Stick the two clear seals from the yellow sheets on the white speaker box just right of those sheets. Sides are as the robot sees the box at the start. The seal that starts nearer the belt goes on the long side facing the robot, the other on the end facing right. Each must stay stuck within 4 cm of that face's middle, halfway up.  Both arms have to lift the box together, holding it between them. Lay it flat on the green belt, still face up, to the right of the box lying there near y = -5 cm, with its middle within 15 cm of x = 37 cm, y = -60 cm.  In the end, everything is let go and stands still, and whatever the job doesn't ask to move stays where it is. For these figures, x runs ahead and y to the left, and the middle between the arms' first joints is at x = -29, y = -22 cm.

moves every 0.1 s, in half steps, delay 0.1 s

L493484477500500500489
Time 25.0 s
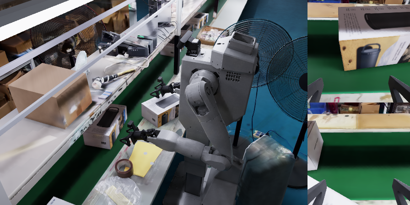C534 R493779703413536535537500593089e636787640 L448795590414535536538498592089e597786535

L488466453500500500489
L481448426500500500479
L482438421501500502485
L482438421501500502476
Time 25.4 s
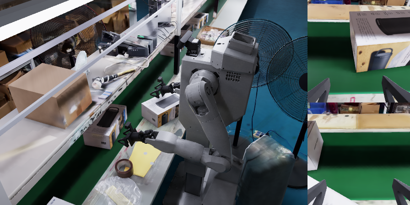C534 R493779703413536535537500593089e636787640 L444789579414536536537498593067e595786531

L481440424501502502485
L481440424500502500477
L480438422498502501486
L479436425501502502477
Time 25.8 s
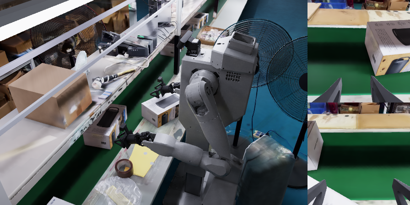C534 R493779703413536535537500593089e636787640 L440778562414536536537498593035e590785522

L479436425501502502485
L479438425500500500476e466486440
L480438426498502501485e463482433
L488462459
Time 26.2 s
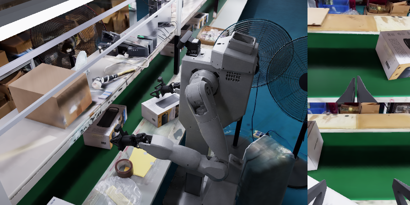C534 R493779703413536535537500593089e636787640 L435766545414536536537497593002e584784514

L497488488
L505508513
L505504507
L503500503
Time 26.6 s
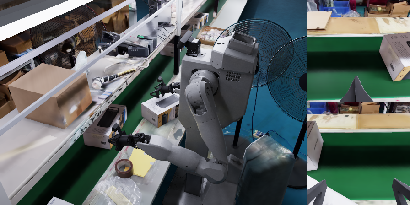C534 R493779703413536535537500593089e636787640 L434762542414535536538499592000e581783508

L503500503
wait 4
R488502485495490498471
R476506473490480495471
R466502462484472493470
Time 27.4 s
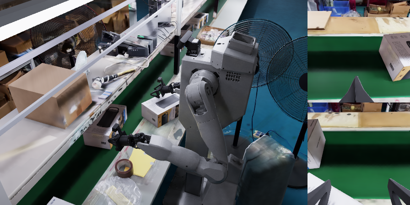C534 R493780701412538530533502594068e635787641 L434762542414536536538498592000e581783509

R462500457484468491488
R460496449484466491495
R463494444486466491500
R467492438487468490500
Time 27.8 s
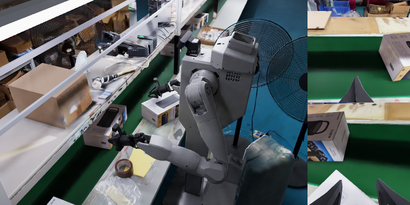C534 R486780691411546505512513598046e631790652 L434762542414535536538498592000e581783509

R468492435489468489500e469506585
R479494457493478494500e483500571
R483500462500480496500
R483506451503478492500
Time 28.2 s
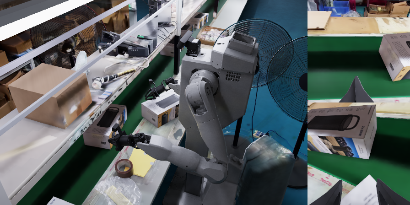C534 R480779679415550483493520598046e625791666 L434762542414535536538498592000e581783509

R482510428501474491500
R483504429506472493500e477476627
R483508436510474494500e466476616
R483508429509474494500
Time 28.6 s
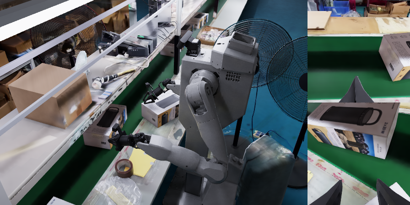C534 R477781665421554471479520596046e623789682 L434762542414535536538498592000e581783509

R488504459506484498500
R488502464506488498500e467486554
R491510445507484495500e460482563
R494514429509476494500
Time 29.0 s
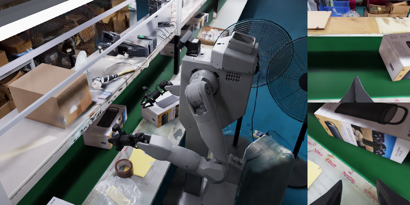C534 R476783652427557463467518593046e616786694 L434762542414535536538498592000e581783509

R488502468508486499500
R489506466508488499500
R495516448507484497500e453482544
R499520427507478495500e439480548
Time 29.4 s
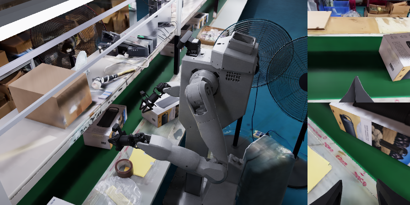C534 R475785641433561457456515589046e608783703 L434762542414535536538498592000e581783509

R490504465506488500500
R488506470509490501500
R496520452509484496500e446484528
R506530429508478493500e433480531
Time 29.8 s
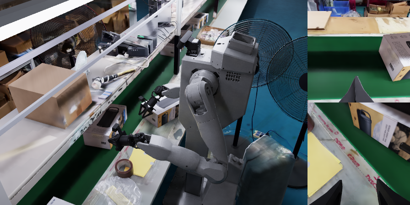C534 R475788630440564452447512584046e598781708 L434762542414535536538498592000e581783509

R494510464506488498500
R487510473509490501500
R499524455510486498500e444484516
R510536432509480494500e430482515
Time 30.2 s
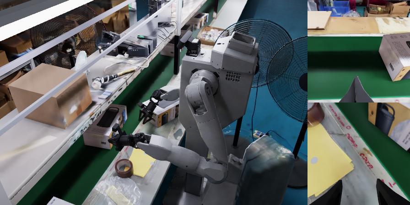C534 R477795617450570449437510577046e587778712 L434762542414535536538498592000e581783509

R495512461506488498500
R487508467504490500500
R500522451506486500500e440488500
R513538430509482494500e430486497
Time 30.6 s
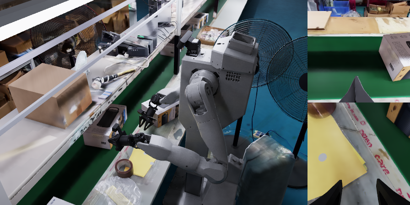C534 R477799610455572448431509572046e579776713 L434762542414535536538498592000e581783509

R504518451505488496500
R489508461505492502500
R498522451506488500500e438486490
R513538439509484494500e429482489
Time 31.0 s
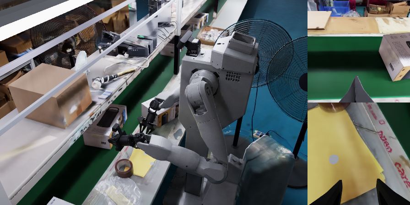C534 R480804599462576447425508565046e569775711 L434762542414535536538498592000e581783509

R504520451506488498500
R488504464503494503500
R495510470503494501500e451482496
R505520470504494499500e447474502
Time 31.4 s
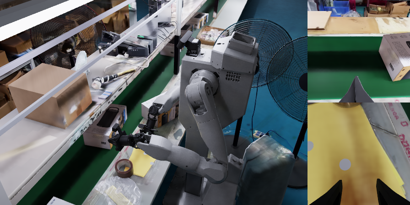C534 R482809589468578447420508560046e559773709 L434762542414535536538498592000e581783509

R501512476504494499500
R486498482
R495504483501496502500e460478501
R502508484e455470505
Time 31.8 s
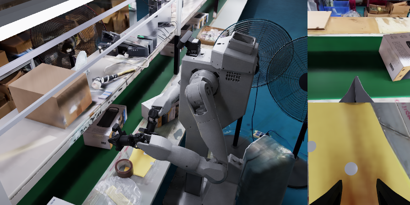C534 R483812585470579447418508557046e552770709 L434762542414535536538498592000e581783509

R497506488504496499500
R481494490
R494502485501498502500e466480496
R502504488e467474504
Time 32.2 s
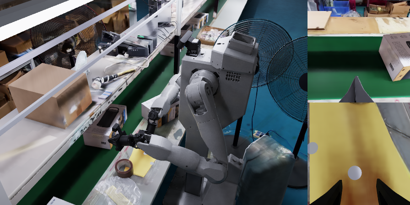C534 R483814582472580447417508556046e546766709 L434762542414535536538498592000e581783509

R497500499
R482490503
R492496501
hold
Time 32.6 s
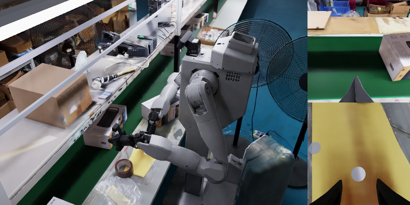C534 R484814581473580447417508555046e543763709 L434762542414535536538498592000e581783509

hold
R498504494
R498510490
R499508492
R501510491e481490497
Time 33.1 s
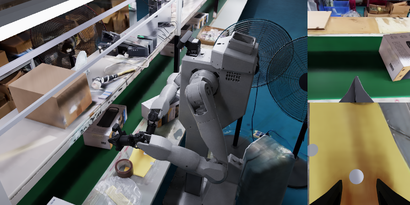C534 R483815581472580447417507555046e542763708 L434762542414535536538498592000e581783509

R505512490e481488495
R501508491
R490500491
R494508491
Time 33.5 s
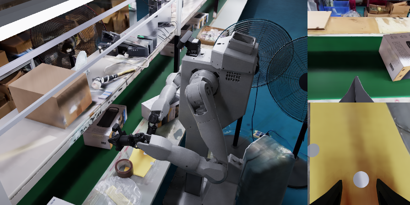C534 R484817579473581447417508555046e540763707 L434762542414535536538498592000e581783509

R498508494
R500510494
R502514493
R502512495
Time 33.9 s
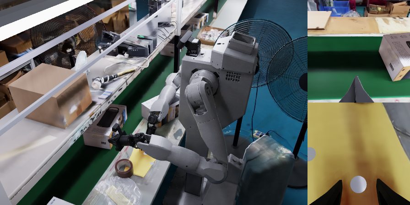C534 R482818578472580448417507555046e540763706 L434762542414535536538498592000e581783509

R505512496
R505514496
R505516496
R507516495
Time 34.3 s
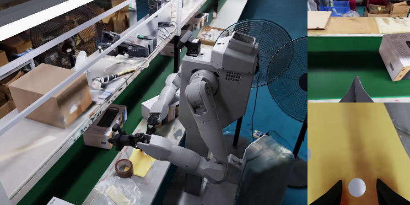C534 R482820578471580448417507556046e539763706 L434762542414535536538498592000e581783509

R505516496
R506514498
R500500500500500500500
R500500500
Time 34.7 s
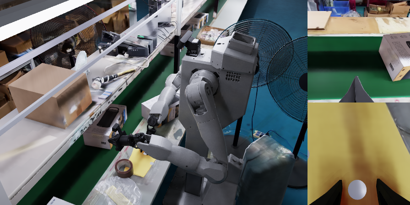C534 R482822577471580447417507555046e539764705 L434762542414535536538498592000e581783509

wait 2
R505508502
R506516504
R504516505500500500463
R506514504499500498463
R509512505501500497477
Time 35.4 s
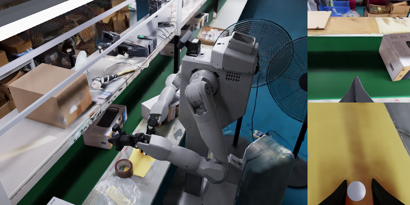C534 R481822576471579446417507555028e539764705 L434762542414535536538498592000e581783509

R505512507504500499488
R505512507504500499488
R505512507504500499488
R501496504
R501480502
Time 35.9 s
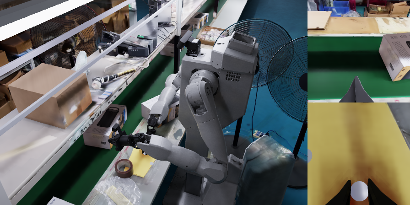C534 R482821576471579446417507555023e539764705 L434762542414535536538498592000e581783509

R498458501e503500501
R497440499e500496506
R499454496
R506486500
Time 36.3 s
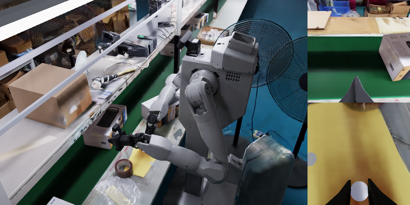C534 R481814576471580447417506555023e539764705 L434762542414535536538498592000e581783509

R503502503
R501502504
hold
hold
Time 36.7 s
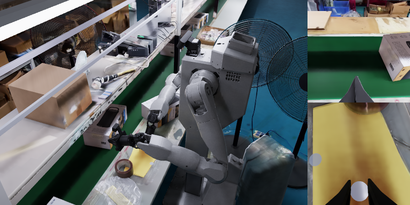C534 R482813576471580447417506555023e539763705 L434762542414535536538498592000e581783509

hold
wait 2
R508486525495502509490
R516472552492502518490
R516480552495502515490
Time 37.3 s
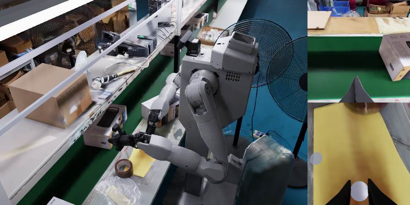C534 R483811580467576444417504555023e542762709 L434762542414535536538498592000e581783509

R515482554497504514490
R514466551493504520490
R526456556491502521490
R515480550496502512490e562498542
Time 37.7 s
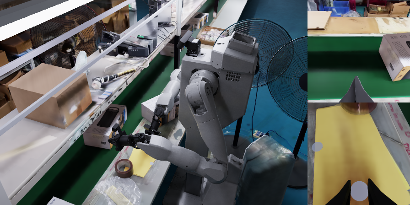C534 R487806588458570442418498557023e550760719 L434762542414535536538498592000e581783509

R513480549500502515490e568502536
R524472549497504520490
R546468551495500519490
R524482544498502512490
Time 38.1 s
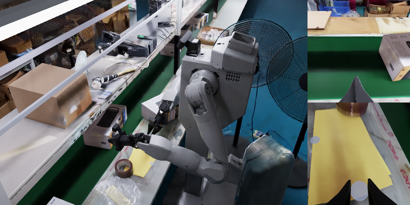C534 R491800598449563441419488557023e562758728 L434762542414535536538498592000e581783509

R515480548502504516490e571498528
R522472549503502523490e586498528
R544470556501500525490e601484538
R554490567506502521490
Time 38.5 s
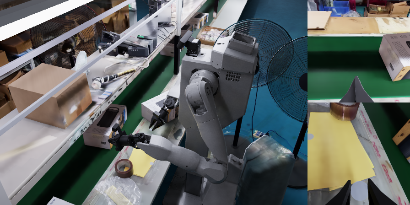C534 R493794607439555443423475559023e575754735 L434762542414535536538498592000e581783509

R542486567510502524490
R533486556508502520490
R533490556511502523490e585478520
R535498561517502528490e596480514
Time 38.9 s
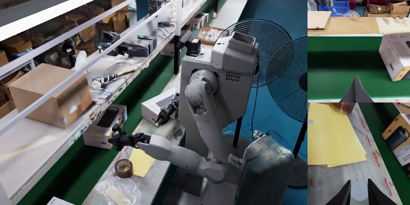C534 R501793620431549447428460557023e590748743 L434762542414535536538498592000e581783509

R537506544514502520490e580486507
R549520543517504515490
R542516546523506521490
R536514542527506526490
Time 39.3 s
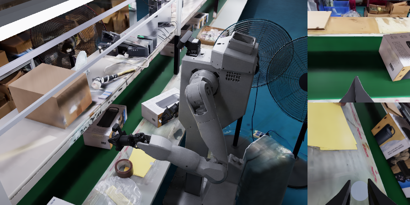C534 R508793629422543454437443552023e604744745 L434762542414535536538498592000e581783509

R541522538528508523490e563500490
R538524530528510521490e562512482
R537526533532514522490e560516478
R546532534534518521490e556518478
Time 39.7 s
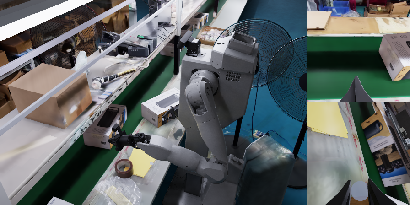C534 R513795635414536465451425543023e612743744 L434762542414535536538498592000e581783509

R546534535533518519490
R544530534532518515490
R537524535529518514490
R540520540529516514490e551508478
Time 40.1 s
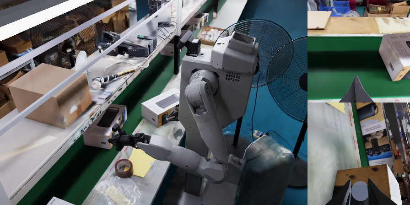C534 R521801644406530486467410529023e621746741 L434762542414535536538498592000e581783509

R545524544530516512490e561504476
R556524555532516511490e566490482
R567528560532514509490e564480488
R568530559530510505490e560472494
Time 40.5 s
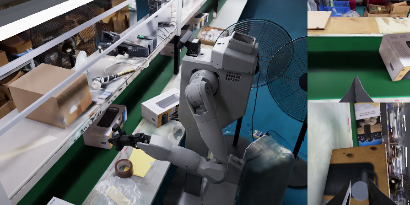C534 R527803652403523500478404515023e628746738 L434762542414535536538498592000e581783509

R558524550523506504490
R548516535516504502490
R533510524512502502490
R522506517509500501490e537486490
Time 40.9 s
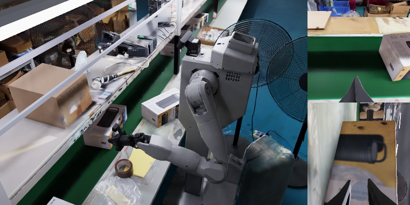C534 R537807661402520507481402502023e636741738 L434762542414535536538498592000e581783509

R517504515507500502490e540490486
R521506511506500500490e541490484
R529512508
R528514506503500497490
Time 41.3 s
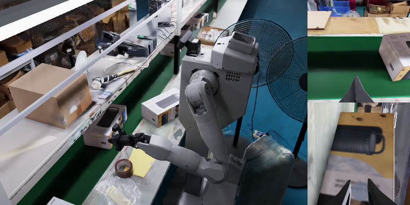C534 R539807664402517509483402497023e641740736 L434762542414535536538498592000e581783509

R516506509504500500490
R510502509505500502490e529494486
R507502506e534496482
R511506500e528498485
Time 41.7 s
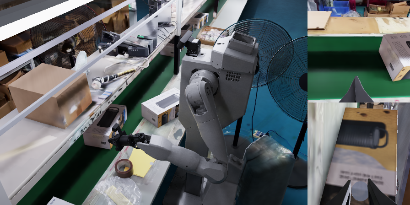C534 R540807666402516510484402494023e644738736 L434762542414535536538498592000e581783509

R517510493
R508504493
R499500496
R495498498
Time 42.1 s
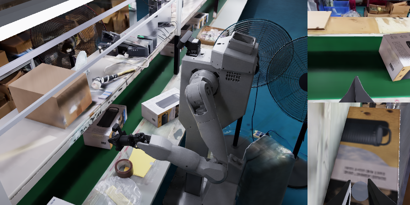C534 R543809666402518510482402494023e647737734 L434762542414535536538498592000e581783509

R495498498
hold
hold
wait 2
R495500504
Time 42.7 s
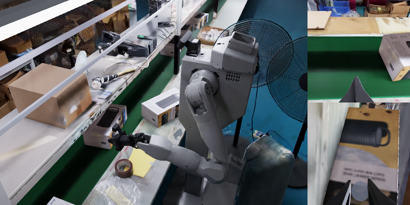C534 R543808666402517510482402494023e647737734 L434762542414535536538498592000e581783509

R490498508
R490498508
R491498510e519500488
R491500510e524500484
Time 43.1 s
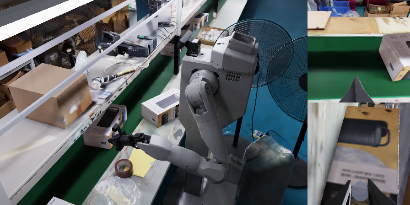C534 R540808667402516510483402494023e647737734 L434762542414535536538498592000e581783509

R500502506
R511510496
R503506501
R496502506e516500487
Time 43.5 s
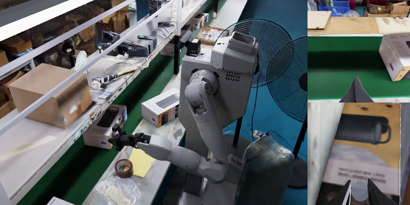C534 R539808669402516510483402494023e649737733 L434762542414535536538498592000e581783509

R494500511e520500486
R501502508
R500500500500500500490
R500500500
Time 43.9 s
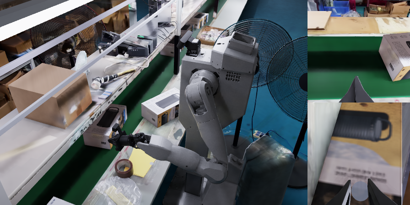C534 R537807671402516510483402494023e651737731 L434762542414535536538498592000e581783509

hold
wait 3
R499500503
R497500503
R497500503500500500525
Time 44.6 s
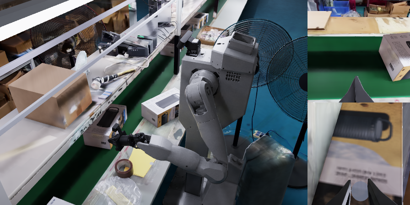C534 R537807671402516509483402493023e651737731 L434762542414535536538498592000e581783509

R499500503500500500525e507500495
R499500503500500500519e507500495
hold
hold
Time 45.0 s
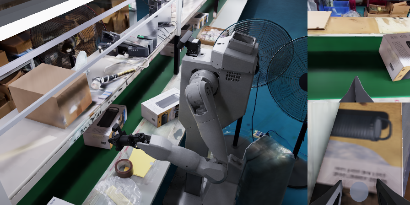C534 R536807672402516509484402494046e652737731 L434762542414535536538498592000e581783509

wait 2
R505500496
R509500490
R532500500500494496500
R551500510502486493500e512438525
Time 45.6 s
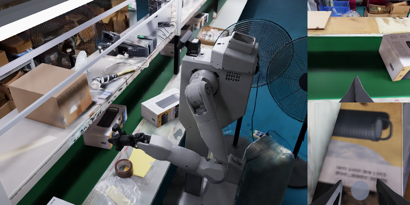C534 R537807671402516509484402493046e652736731 L434762542414535536538498592000e581783509

R566502530503482490500e505412541
R572502540503482490500e491404549
R564504531503484490500
R556504538503488492500
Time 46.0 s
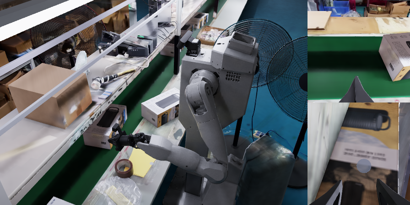C534 R549807676402520500480403490046e652723737 L434762542414535536538498592000e581783509

R551498547501490497500
R542500541500492496500
R549506543503490492500
R549500543502490495500
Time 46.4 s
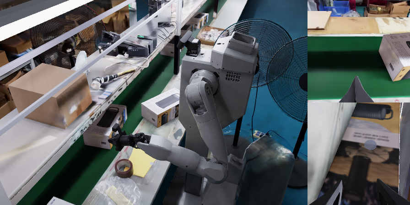C534 R558807684403523494478403489046e647711745 L434762542414535536538498592000e581783509

R520502539500494496500
R488506539
R463498532
R455494533
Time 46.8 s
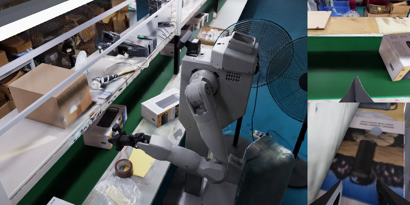C534 R561808691404525491476404488046e642704749 L434762542414535536538498592000e581783509

R458496534
R452496541
R442494549506502504500
R440494550506502504500
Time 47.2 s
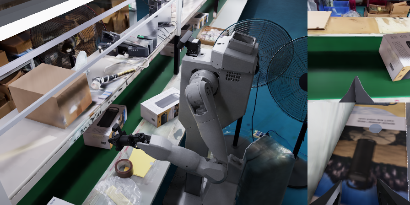C534 R555808694404526489475404489046e641703749 L434762542414535536538498592000e581783509

R445492545
R448492542
R446490543
R447490545
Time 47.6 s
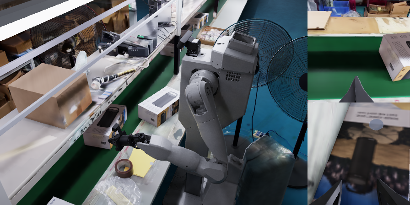C534 R547808701404526490476404489047e639703750 L434762542414535536538498592000e581783509

R452490541
R458490534
R480482514
R500476500
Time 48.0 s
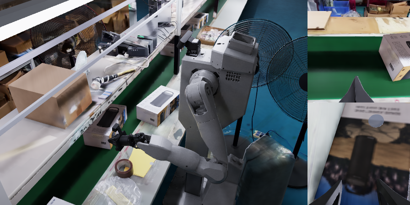C534 R542808706404526490476404488047e638703751 L434762542414535536538498592000e581783509

R512460493
R516448485
R510466487
R509490494
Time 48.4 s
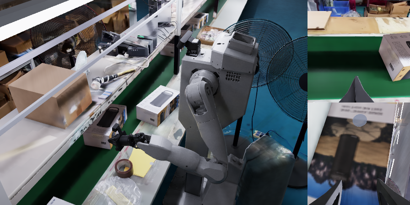C534 R543801705403523491478403487047e634697753 L434762542414535536538498592000e581783509

hold
hold
hold
hold
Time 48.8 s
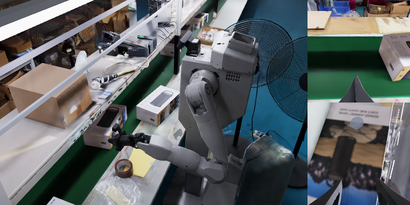C534 R543800704403524490477404487047e633695753 L434762542414535536538498592000e581783509

R499504481491504495500
R497508465483510490500
R494510442473514487500
R494508429466516485500
R489508429466516484500
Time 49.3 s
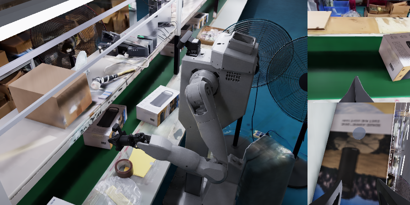C534 R543802698405531494469405500047e636699752 L434762542414535536538498592000e581783509

R485506430468516485500
R478504433468514485500
R474506435466514485500
R465502439466514485500
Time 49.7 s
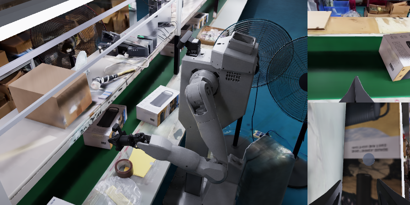C534 R542806685410543496457413525047e642708748 L434762542414535536538498592000e581783509

R461502438468514485500
R457500435468512485500
R453498437466512485500
R452498437468510485500
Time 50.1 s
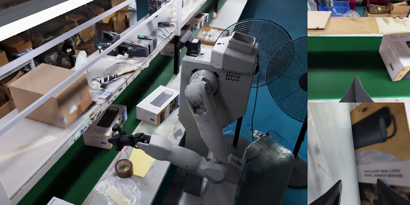C534 R537808672417555493449429548047e647721741 L434762542414535536538498592000e581783509

R449498436470510484500
R461494462480506493500
R462490459480504493500
R463498450477504485500
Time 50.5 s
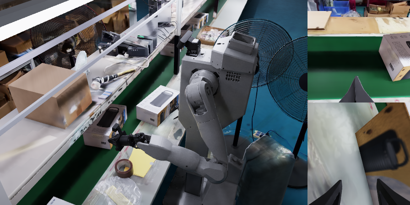C534 R530809661423562486445445563047e649736734 L434762542414535536538498592000e581783509

R462494457481504490500
R459486450480504493500
R464494441479502485500
R462492446480502488500
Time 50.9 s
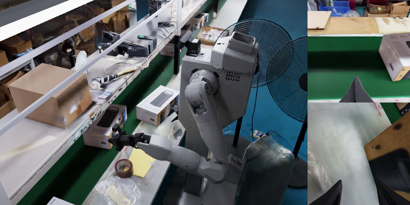C534 R525809652429568479441460570047e647746728 L434762542414535536538498592000e581783509

R456486444481500490500
R462490442481498484500
R460488443481498486500
R454486439483498490500
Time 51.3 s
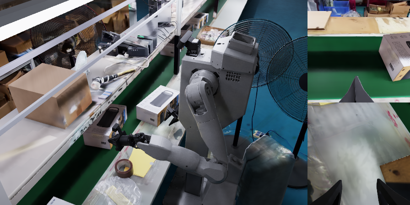C534 R519808640438572469437477574047e642760719 L434762542414535536538498592000e581783509

R461492434484496487500
R458492431483496485500
R465488456489498494500
R465490456490498495500
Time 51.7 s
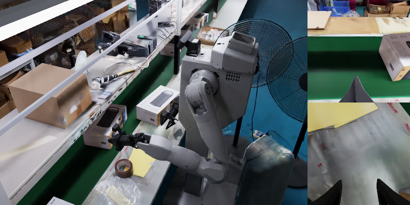C534 R513808628446574460434492574047e632772711 L434762542414535536538498592000e581783509

R470500445490494491500
R465502428489492487500e428546464
R464490452491496495500
R464492458495496498500
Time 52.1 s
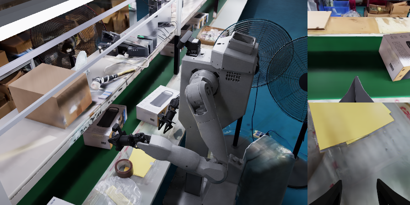C534 R509808616454575452430503572047e622779705 L434762542414535536538498592000e581783509

R468504452497494497500
R466510432496490495500
R461500455498494501500e410506512
R460496447498492501500e410510501
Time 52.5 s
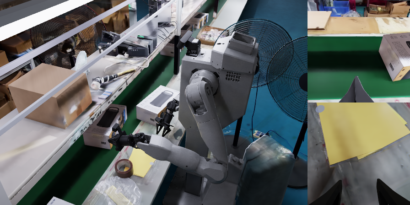C534 R506810607459575448428508569047e609781707 L434762542414535536538498592000e581783509

R465500439498492501500
R465502432498492501500
R475498452e435506489
R480500450500494500500
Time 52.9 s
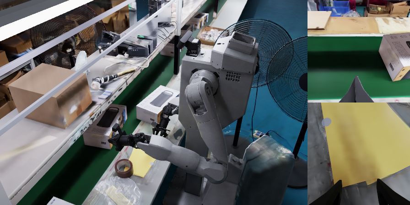C534 R501811594463574445425510565047e594783704 L434762542414535536538498592000e581783509

R473504448501494502500
R471506432501492502500
R481498445499494503500e437500482
R485498446501494502500e437498482
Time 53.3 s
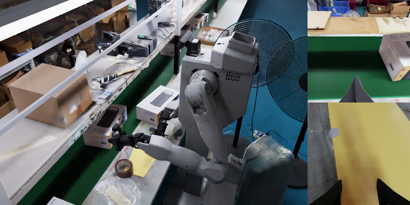C534 R500813581467575442421511560047e582785699 L434762542414535536538498592000e581783509

R477504447505496502500
R475506437505494502500
R489496440500492500500
R489494455
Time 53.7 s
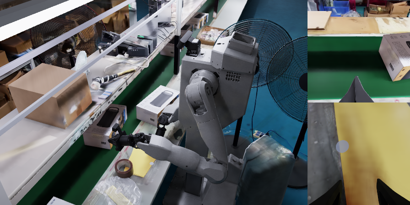C534 R497815572468576444419509558047e572785695 L434762542414535536538498592000e581783509

R487500467503498501500e445488487
R489506468504498500500e441486491
R488498470503496501500
R479490478
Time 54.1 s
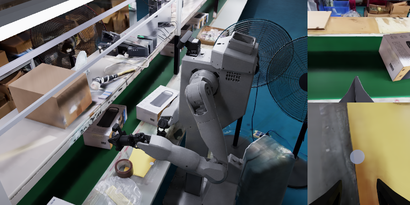C534 R498817565472578444418510556047e563783692 L434762542414535536538498592000e581783509

R488496481501498502500e456484498
R492500484e450478505
R486496486503498501500
R477490490502500506500
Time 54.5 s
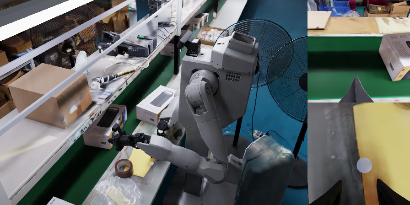C534 R498817561473579445417510555047e556781690 L434762542414535536538498592000e581783509

R492496484e457480500
R496498489e452474508
R488494498
R474488504500502506500
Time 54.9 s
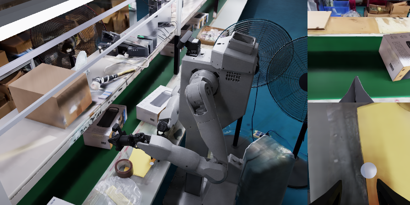C534 R497817559473579445417509554047e550779690 L434762542414535536538498592000e581783509

R489496500
R496498500
R497498499
hold
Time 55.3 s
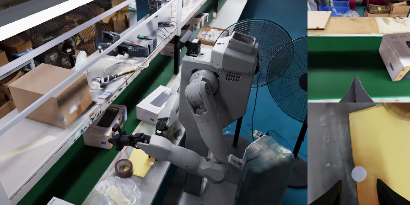C534 R495816559472579445417508555047e549778691 L434762542414535536538498592000e581783509

R498500494
R496504489
R497506488e473486498
R497508488e468482500
R494506491
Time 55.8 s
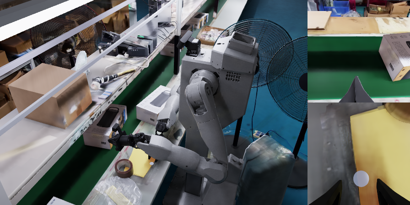C534 R496818557472579445417509555047e547777689 L434762542414535536538498592000e581783509

R485500495
R495506493
R497510493501500502500e481490497
R496512495e478488500
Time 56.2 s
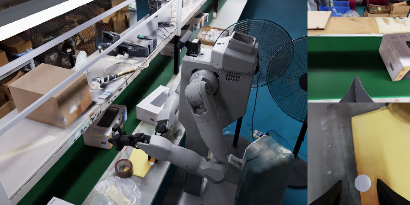C534 R495818555471578445417508555047e544776689 L434762542414535536538498592000e581783509

R497512497
R493510498
R497510499
R502512499
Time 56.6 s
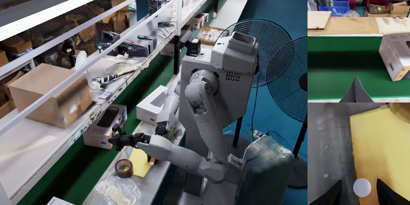C534 R494821555471578445417507555047e542775688 L434762542414535536538498592000e581783509

R502516499
R502514499
R503518501
R500500500500500500500
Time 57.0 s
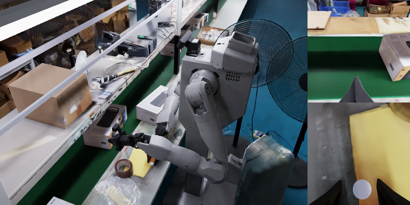C534 R494821554470578445417507555047e542775688 L434762542414535536538498592000e581783509

R500500500
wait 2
R503508503
R505516507
R505516507500500500463
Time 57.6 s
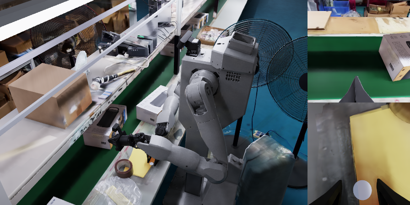C534 R494821554470577444417507555047e542775688 L434762542414535536538498592000e581783509

R505514507500500500463
R506510504501500497476
R509510505501498497487
R507510506501498497487
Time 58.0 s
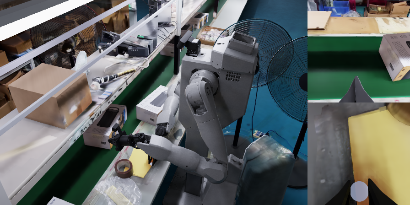C534 R493822553468576444417506555023e542775688 L434762542414535536538498592000e581783509

R507510506501500497487
R505494502
R502478499
R501456497
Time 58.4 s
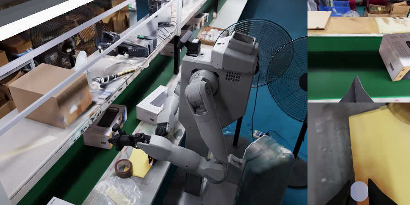C534 R494822554469577444417507555023e542775688 L434762542414535536538498592000e581783509

R496438495
R491450495
R494476496
R496494500
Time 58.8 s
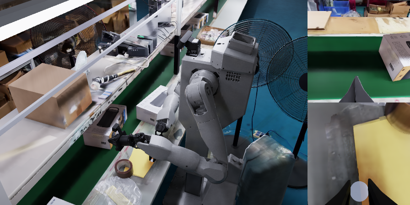C534 R494814553470577444417507555023e542774688 L434762542414535536538498592000e581783509

R494494500
R494494500
R494494500
R496496500
R497496499
R497496499
hold
R491486525496504495490
R481474550491508493490
R481480550493508494490
R485484553493510494490e501474551
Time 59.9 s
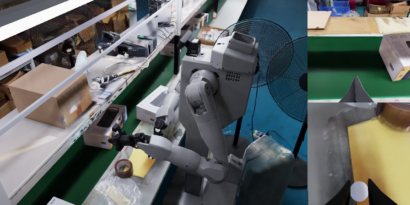C534 R492811559470576443419511557023e543773693 L434762542414535536538498592000e581783508

R488474552490510491490e501470558 Le504488477
R478460565488512492490 Le504484473
R475476551494510496490
R485482549493510494490
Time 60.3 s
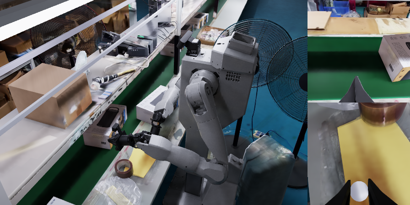C534 R488805569469574440424519562023e545769703 L434762542414535536538498592000e581782506

R496476549487512490490e514472552
R489464560483514490490e519466564 Le505486474
R483480554494510496490 Le503482469
R481480555494512496490
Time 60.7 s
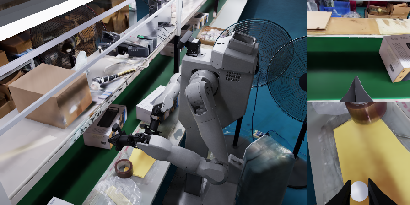C534 R487801579470571436431530566023e548765712 L434762542414535536538498592000e581781505

R491472553488512492490
R495464562483514490490e535470557
R493484552491510495490e522472545 Le503484475
R493486552491510495490 Le503482469
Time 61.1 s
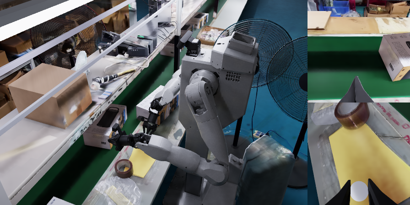C534 R484795590467568434438538569023e554761721 L434762541414535536538498593000e581779502

R492474555487512494490
R493468565486514493490
R497488553493510494490
R500488549491508493490 Le502484478
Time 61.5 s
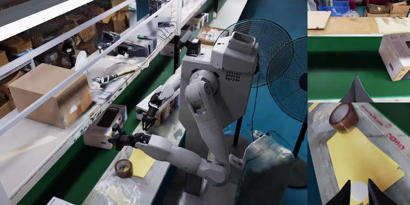C534 R481791601464564432446544571023e561756729 L434762542414536537539498592000e581777499

R502478553486510493490 Le502482471
R499472567484512493490
R496490555492510497490
R501492551491510495490
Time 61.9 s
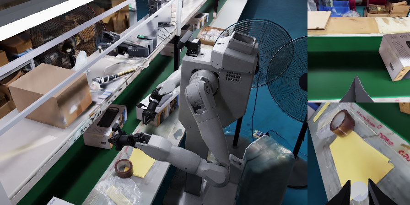C534 R481786611462560429452553570023e569752735 L434762542414536536539499592000e581776496

R504484554487510494490 Le503486480
R504476569484512493490e564480531 Le501482476
R499490558494510496490e549486520
R507496551491508495490
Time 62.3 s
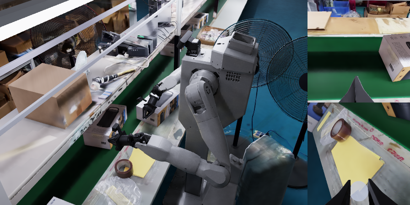C534 R480782623458555428459559569023e578748741 L434762542414535536538499592000e581774494

R514492551486506493490
R508484570487510494490
R500492560495510498490 Le500484478
R504492554492510497490 Le501482476
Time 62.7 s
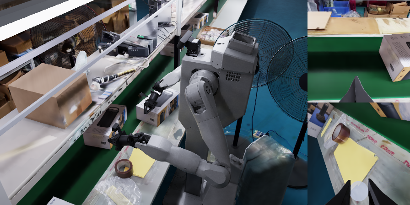C534 R482780634457551426464566566023e587743746 L434761541414535536538498593000e581774493

R509488555485508495490
R511486571485510495490
R504494559495508498490e545480510
R505496556495508498490e544482508
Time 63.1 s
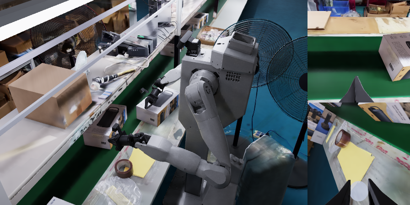C534 R483777645453546424470572563023e595737749 L434762542414536537538498592000e581772491

R514496552487508494490
R519496570485510495490 Le500488485
R509496556493508498490 Le500488485
R506496558495508498490 L506510521497508499500
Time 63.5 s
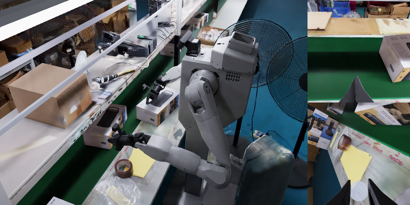C534 R485775656450541423474577558023e603731751 L434761541414535536538498592000e580771490

R510492558488508496490 L512516541497514499500
R515490571486510497490 L514520552499518498500
R508500559495508498490 L507510529497510499500
R509500556495508498490 L508512536497512499500
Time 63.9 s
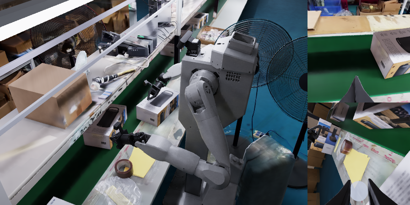C534 R486774667447537424478581554023e610725753 L436764549418536543546498589000e579769487

R511492556488508498490 L513520555497520499500
R516492569488508498490 L517526571497526497500
R511500560495508498490 L509516544496516500500
R512500558493508498490 L507514540496514500500
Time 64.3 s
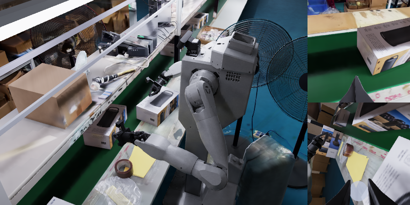C534 R489772678444532424482585549023e616719754 L439769560425539553557499582000e576767483

R515494559489508500490 L512518553497518499500
R519496570488508498490 L517524571497524499500
R513502559495508498490 L509512544498516501500
R514502557495508498490 L507510540498516501500
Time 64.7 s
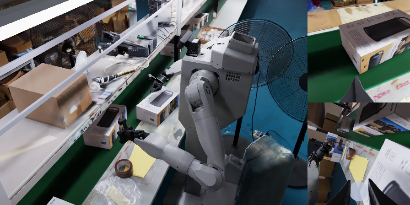C534 R491771692439527425485588545023e621712755 L443773573434541563569500573000e570766480

R518498557488508498490 L512516551497520499500
R522500567486508497490 L518524568497526497500
R516506558494506496490 L508512542496516501500
R519508555495506498490 L505510541497516503500
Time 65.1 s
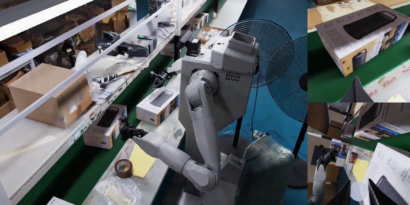C534 R494770701437522426487591539023e624708755 L447777583443543570578500563000e564765479

R524502555489508500490 L512516553498520501500
R528506566488510496490 L522524567497526497500
R521510554494508496490 L507508540496516501500
R521506552493506498490 L504508537497514503500e465504505
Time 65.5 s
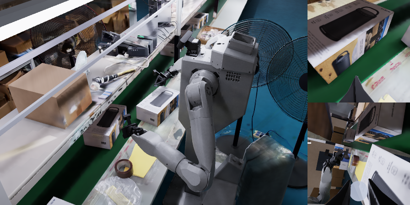C534 R498771712433518428489593534023e627704755 L451781593454545577586500551000e556765478

R526506554488508498490 L514516551498520501500e459508512
R532514565488510496490 L525524568499526496500
R526514550492508497490 L507508540498514501500
R528512549492508497490 L501506536497514503500
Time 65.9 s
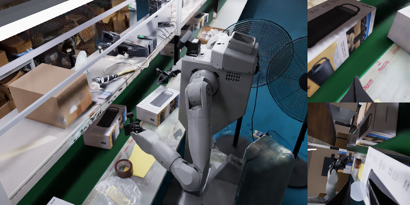C534 R502772723430514430492596528023e629702754 L456785604466546582592500538000e548766480

R533512551488508498490 L512514547497520503500
R541520559486510497490 L528526564497526499500
R529520547492508497490 L507506538498514501500
R531520539492508497490 L501504536499512503500
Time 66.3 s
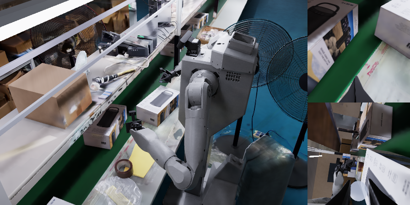C534 R508774733426510434494598521023e631700754 L461789614478548585597501525000e540768483

R538522541488510496490 L513514549496518501500
R548532550485514495490 L529526564497526497500
R538528537491510495490 L507506540500514500500
R535532523492508497490 L499502537499512503500
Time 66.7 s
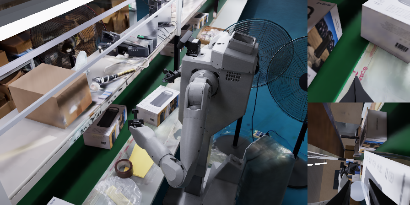C534 R515778741421506438497599514023e632699753 L466793624491550586599500511000e533770488

R539540521488510498490 L512514547496520501500
R547554527485514495490 L531524561496526500500
R536546514489510494490 L507504540499514503500
R526544494488508496490 L505502539501512502500
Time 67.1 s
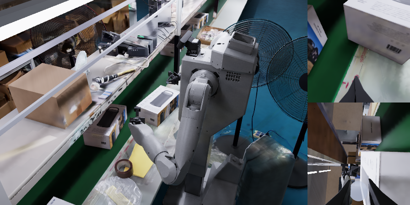C534 R523786747417505444501600507023e633700753 L471797633502552585600500497000e526773494

R525548486486508497490 L517516547497518499500
R529560482483510496490 L525522559496522500500
R529556482487506494490 L513504544500516500500
R519542482490504497490 L502500532500512500500
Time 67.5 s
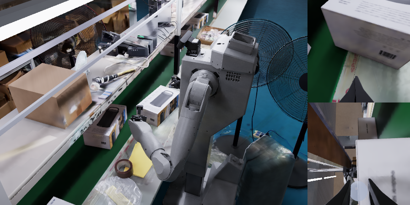C534 R528795745414502449504600498023e633704753 L476800642514554583599500484000e520775501

R509530484492504501490 L501506525498510501500
R507528484492506501490 L508512527498510501500
R512532482492504497490 L513506527500510500500
R511526485494502496490 L508504520500508500500
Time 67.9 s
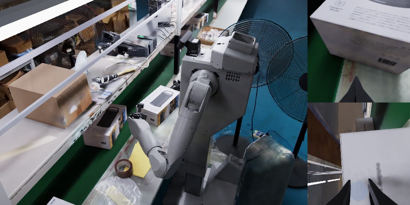C534 R530800743413500451504600493023e632708752 L477801648520555581597500476000e516776507

R507518491496502500490 L499502513
R503514492496502500490e506518493 L501502513500504500500
R505518491e508518493 L503504512
R510522487495502498490 L503504514498504501500
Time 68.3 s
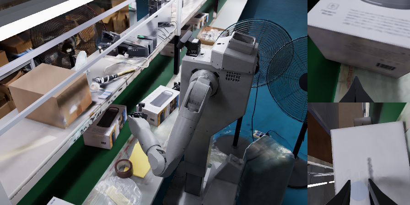C534 R531803742412499452504599491023e632710752 L479802651523555580596500472000e514777510

R518530484494504496490 L504504511500506500500
R514524486494502496490 L500502506
R503508492 L496500501
hold
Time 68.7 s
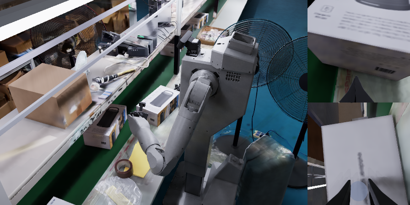C534 R533806740411500453506599488023e632712751 L480803652526556579595500469000e512777512

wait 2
R496500495
R492500490
R492500490
R490500487
R490498485
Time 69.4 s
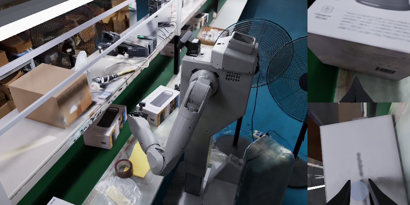C534 R533807739411500454506599488023e632712751 L480802653526556579595500469000e512777512

R490498487
R490498487
R490498487
R490498487
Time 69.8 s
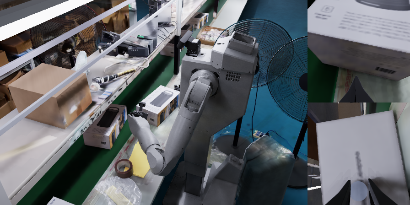C534 R532807737411500454507599487023e632712751 L480802653526556579595500469000e512777512

R489498487
R500500500
hold
hold
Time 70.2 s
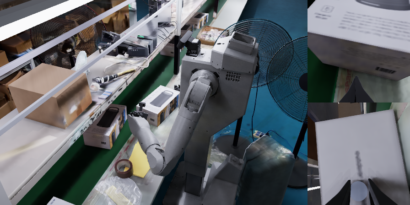C534 R531807736411500454506599488023e632712751 L480803652526556579595500469000e512777512

R497500497
R494500491 L504502509
R493500488 L507500517
R494500491500500500534 L509500522
R494500491500500500534 L510496526
R497494503507506506526 L508498525
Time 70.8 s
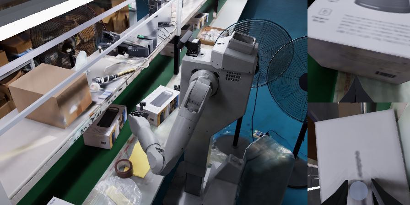C534 R531807737411499455506599487040e632713751 L481803655526555579595500469000e513778513

R501492513513512510507 L508498525
R494494490507506506500 L521494532
R485498463 L536490542
R483498453500494500500 L543482539
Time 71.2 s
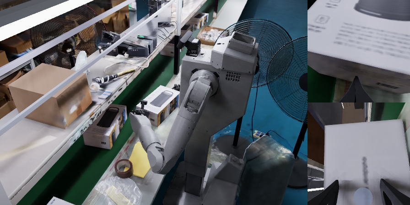C534 R529805737409497460500600493055e632712751 L483803659525556579595500470000e513780517

R484496444500492500500 L548474535
R481490436498488501500 L557462540
R477484430496484501500 L568450546507504495500
R475474432494482502500 L569440550510508494500
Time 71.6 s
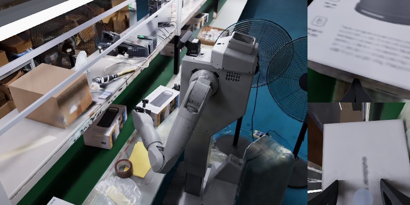C534 R529805737408500461502600496056e633711751 L483803661518562576597501475000e513781519

R474464435493480503500 L576430550514512492500
R470450441493478505500 L579416548518516491500
R465438443493478509500 L579402546522516489500
R462424446490482513500 L579392546523518489500
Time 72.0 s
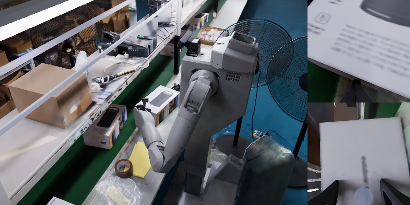C534 R528805736410506457508600497056e633708752 L482802661512566574598503481000e513781520

R459416450491484514500 L577388547523518489500
R466432447490486513500 L581406548523520489500
R472450445490488513500 L583424547523522489500
R475462441489488511500 L584436544523522487500
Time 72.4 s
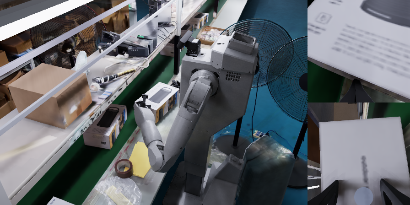C534 R526798738411505455507600498056e633704752 L481795661510566575599504484000e512781521

R476466439489488511500 L584438544522522485500
R476466439489488511500 L584438544523522487500
R476464439487488511500 L584438544523522487500
R476464439487488511500 L584438544523522487500
R476464439488488513500 L584438544523522487500
R476464439490488513500 L584438544523522487500
R468464450490488513500 L581436552523520487500
R458466465489488511500 L577436560523520487500
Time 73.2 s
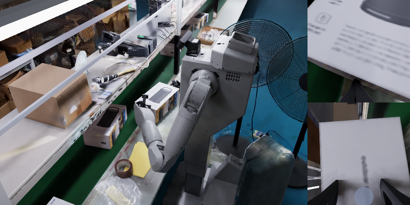C534 R526798738411506455507600498056e633704752 L481795661510566575599504484000e513781522

R441464487489490511500 L571432577523518487500
R428462503490492513500 L566430590521518487500
R438460486491492514500 L569428578522520489500
R440454485491492514500 L566420579522520491500
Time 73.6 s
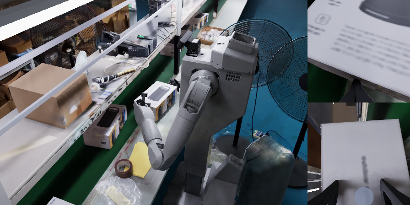C534 R521798746410506456508600498056e632707753 L480794667509565575599503486000e512783527

R440452483489492511500 L561418583522518489500
R444456477489492511500 L564422580522518489500
R440448483490492513500 L560416586522518491500e479502566
R432448490487494511500 L556414592522520491500e473498573
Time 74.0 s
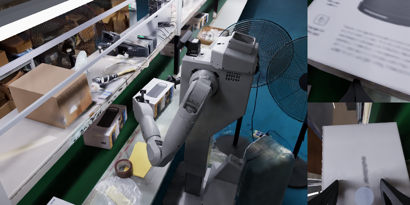C534 R515795754409507458508600499056e630708753 L477792674507565576599502488000e509783534

R441456480487494511500 L559418584522520491500
R441464482485496510500 L555414590524520490500
R439478487483498507500 L556418598522520489500
R446484483483498505500e506578476 L562422592522520489500
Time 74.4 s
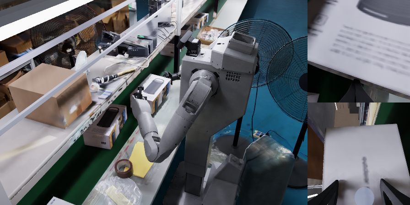C534 R508790762408506460506600502055e629712752 L472790681505566575600502491000e505782541

R436482495481500507500e503594471 L563414600525522492500
R448482484481498507500e504582473 L579416587526524490500
R445486492483500507500e497586471 L575418597526524490500
R459490478483496507500e495568476 L579420591526526490500e483490560
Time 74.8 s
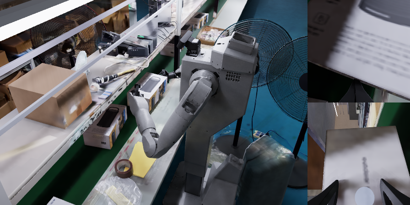C534 R499789771406506466506600500055e629723749 L467789688503566575600502494000e502781550

R454498475486496508500 L561430601525524492500e478486569
R442496478486494508500 L546432606526522494500
R434488474487492510500 L540430607526520494500
R430484476488490513500e457586468 L543432608526520494500
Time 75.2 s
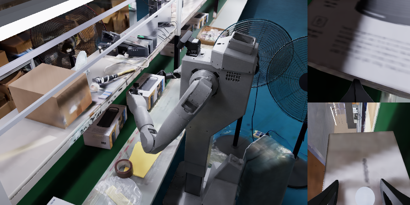C534 R495795779404508473508600498055e626734746 L463792695504566575600501493000e500780556

R428492477490488513500e447590463 L543438610524520495500
R423504479489490511500e431592463 L542444612524520495500
R438498458489488511500 L556436592524520495500
R436492459489486511500 L551434592524520495500
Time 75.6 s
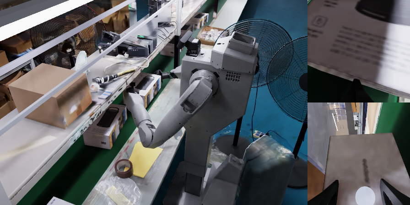C534 R487799788403507478508600498055e617747741 L456796704503566575600501495000e497777565

R431490467489486511500 L546436600526522494500
R436484463490488513500 L553428597526522494500
R448488445491486514500 L567430581521520494500
R463504433492484512500 L575444571517520495500
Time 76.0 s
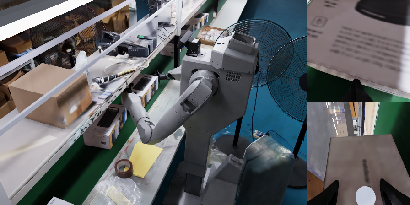C534 R482803793402507480507600497055e609753738 L452800709503566575600501495000e496776571

R466516430490484508500 L579454570516520496500
R466516425490482508500e473534476 L578452568516520496500
R464498426489482511500e477526481 L574436568519520495500e496490534
R466498430490484508500 L571430566521520494500
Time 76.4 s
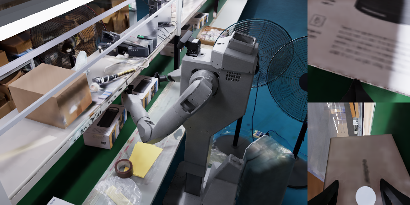C534 R482807793402505481506600497055e606756737 L452805709503569572600501494000e496775572

R469502428492482507500 L572434562521520494500
R471506427491482506500 L573440559521518494500
R473510427491482504500 L571444556519518495500
R475514426491482504500 L571450554517518493500
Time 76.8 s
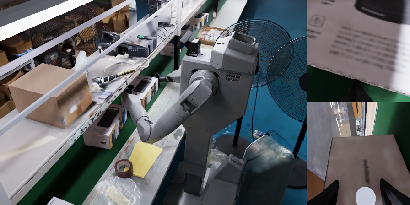C534 R482807794402503481503600497055e604757736 L452805709503569572600502494000e495775572

R475518426493482503500 L570454552517518493500
R477520425492482501500 L569458550517518493500
R478520427493482498500 L569456550517518493500
R478520427493482498500e494506496 L570456552515516494500
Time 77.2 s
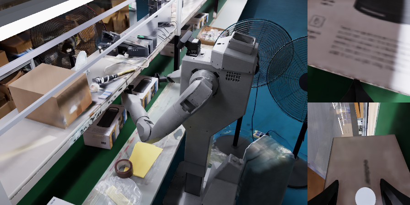C534 R482807794402500481501600496055e603757736 L452805709504569572600502493000e495775572

R478520427493482498500 L570456552515516494500
R478520427494482496500 L569456550515516494500
R478518427494482496500 L569456550515516494500
R478518427494482496500 L570456552515516494500
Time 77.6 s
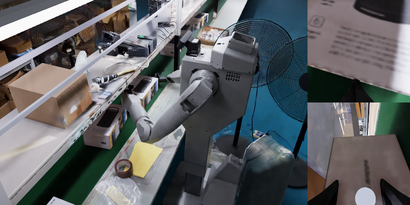C534 R482807794402499481500600496055e603757736 L452805709504569573600502493000e495774572

R478518427495482498500 L570456552515516494500
R478518427495482498500 L569456550515516494500
R478518427495482498500 L570456552515516494500
R489522446494482496500 L554476534512516493500
R501522463494482496500 L538494519509516494500
R506516483494484496500 L526498507504516494500
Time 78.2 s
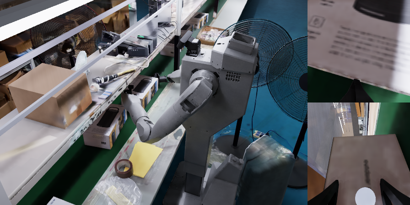C534 R482807794402500478501600496055e601757736 L452805710506567574599502490000e494774571

R507508502495488498500 L512504493500512496500
R510504515497492497500 L505500481500508496500
R512498530 L496494469
R512476536 L493478466500500500522
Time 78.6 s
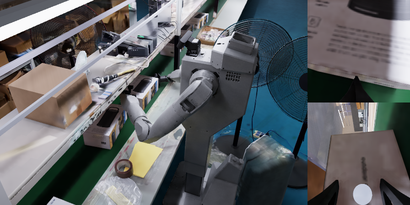C534 R484809794404499472501600492055e597755737 L452805708511567574599501485000e492773569

R510452541 L490466465498500501522
R510426548 L493448471499500498540
R511422543 L492440475499500498525
R509430529 L493436481500500500525
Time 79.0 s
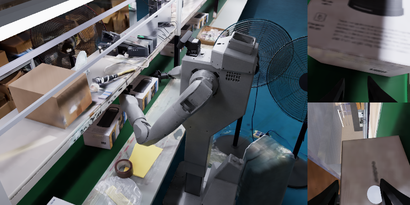C534 R485802800404500472502600492055e598748743 L452799701512567573599499484037e490772563

R509436522 L492436486501500502514
R507460512 L497460493501500502508
R505486507 L501484497
hold
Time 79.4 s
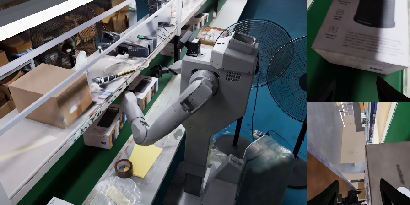C534 R486791804404499472501600493055e602740747 L449788699510567574599501485056e487770561

R501506497
R501504497 L504502500
R501504497
hold
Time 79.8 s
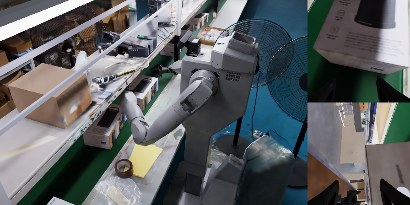C534 R487791804404500472502600493055e602740747 L449788699510567574599501485056e487770561

hold
hold
hold
hold
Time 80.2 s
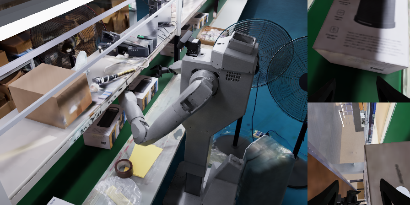C534 R487792804404500472502600493055e602740747 L449788699510567574599501485056e487770561

hold
hold
hold
hold
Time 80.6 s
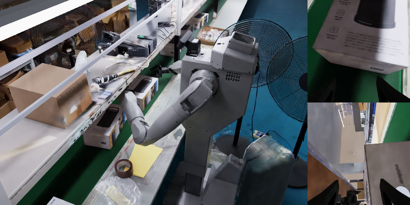C534 R486792804404500472502600493055e602740747 L449788699510567574599501485056e487770561

hold
hold
hold
hold
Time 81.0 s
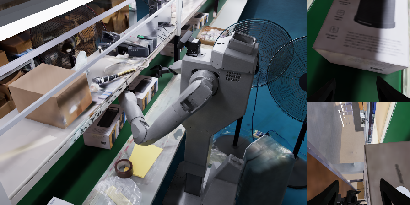C534 R486792804404500472502600493055e602740747 L449788699511567574599501485056e487770561

done
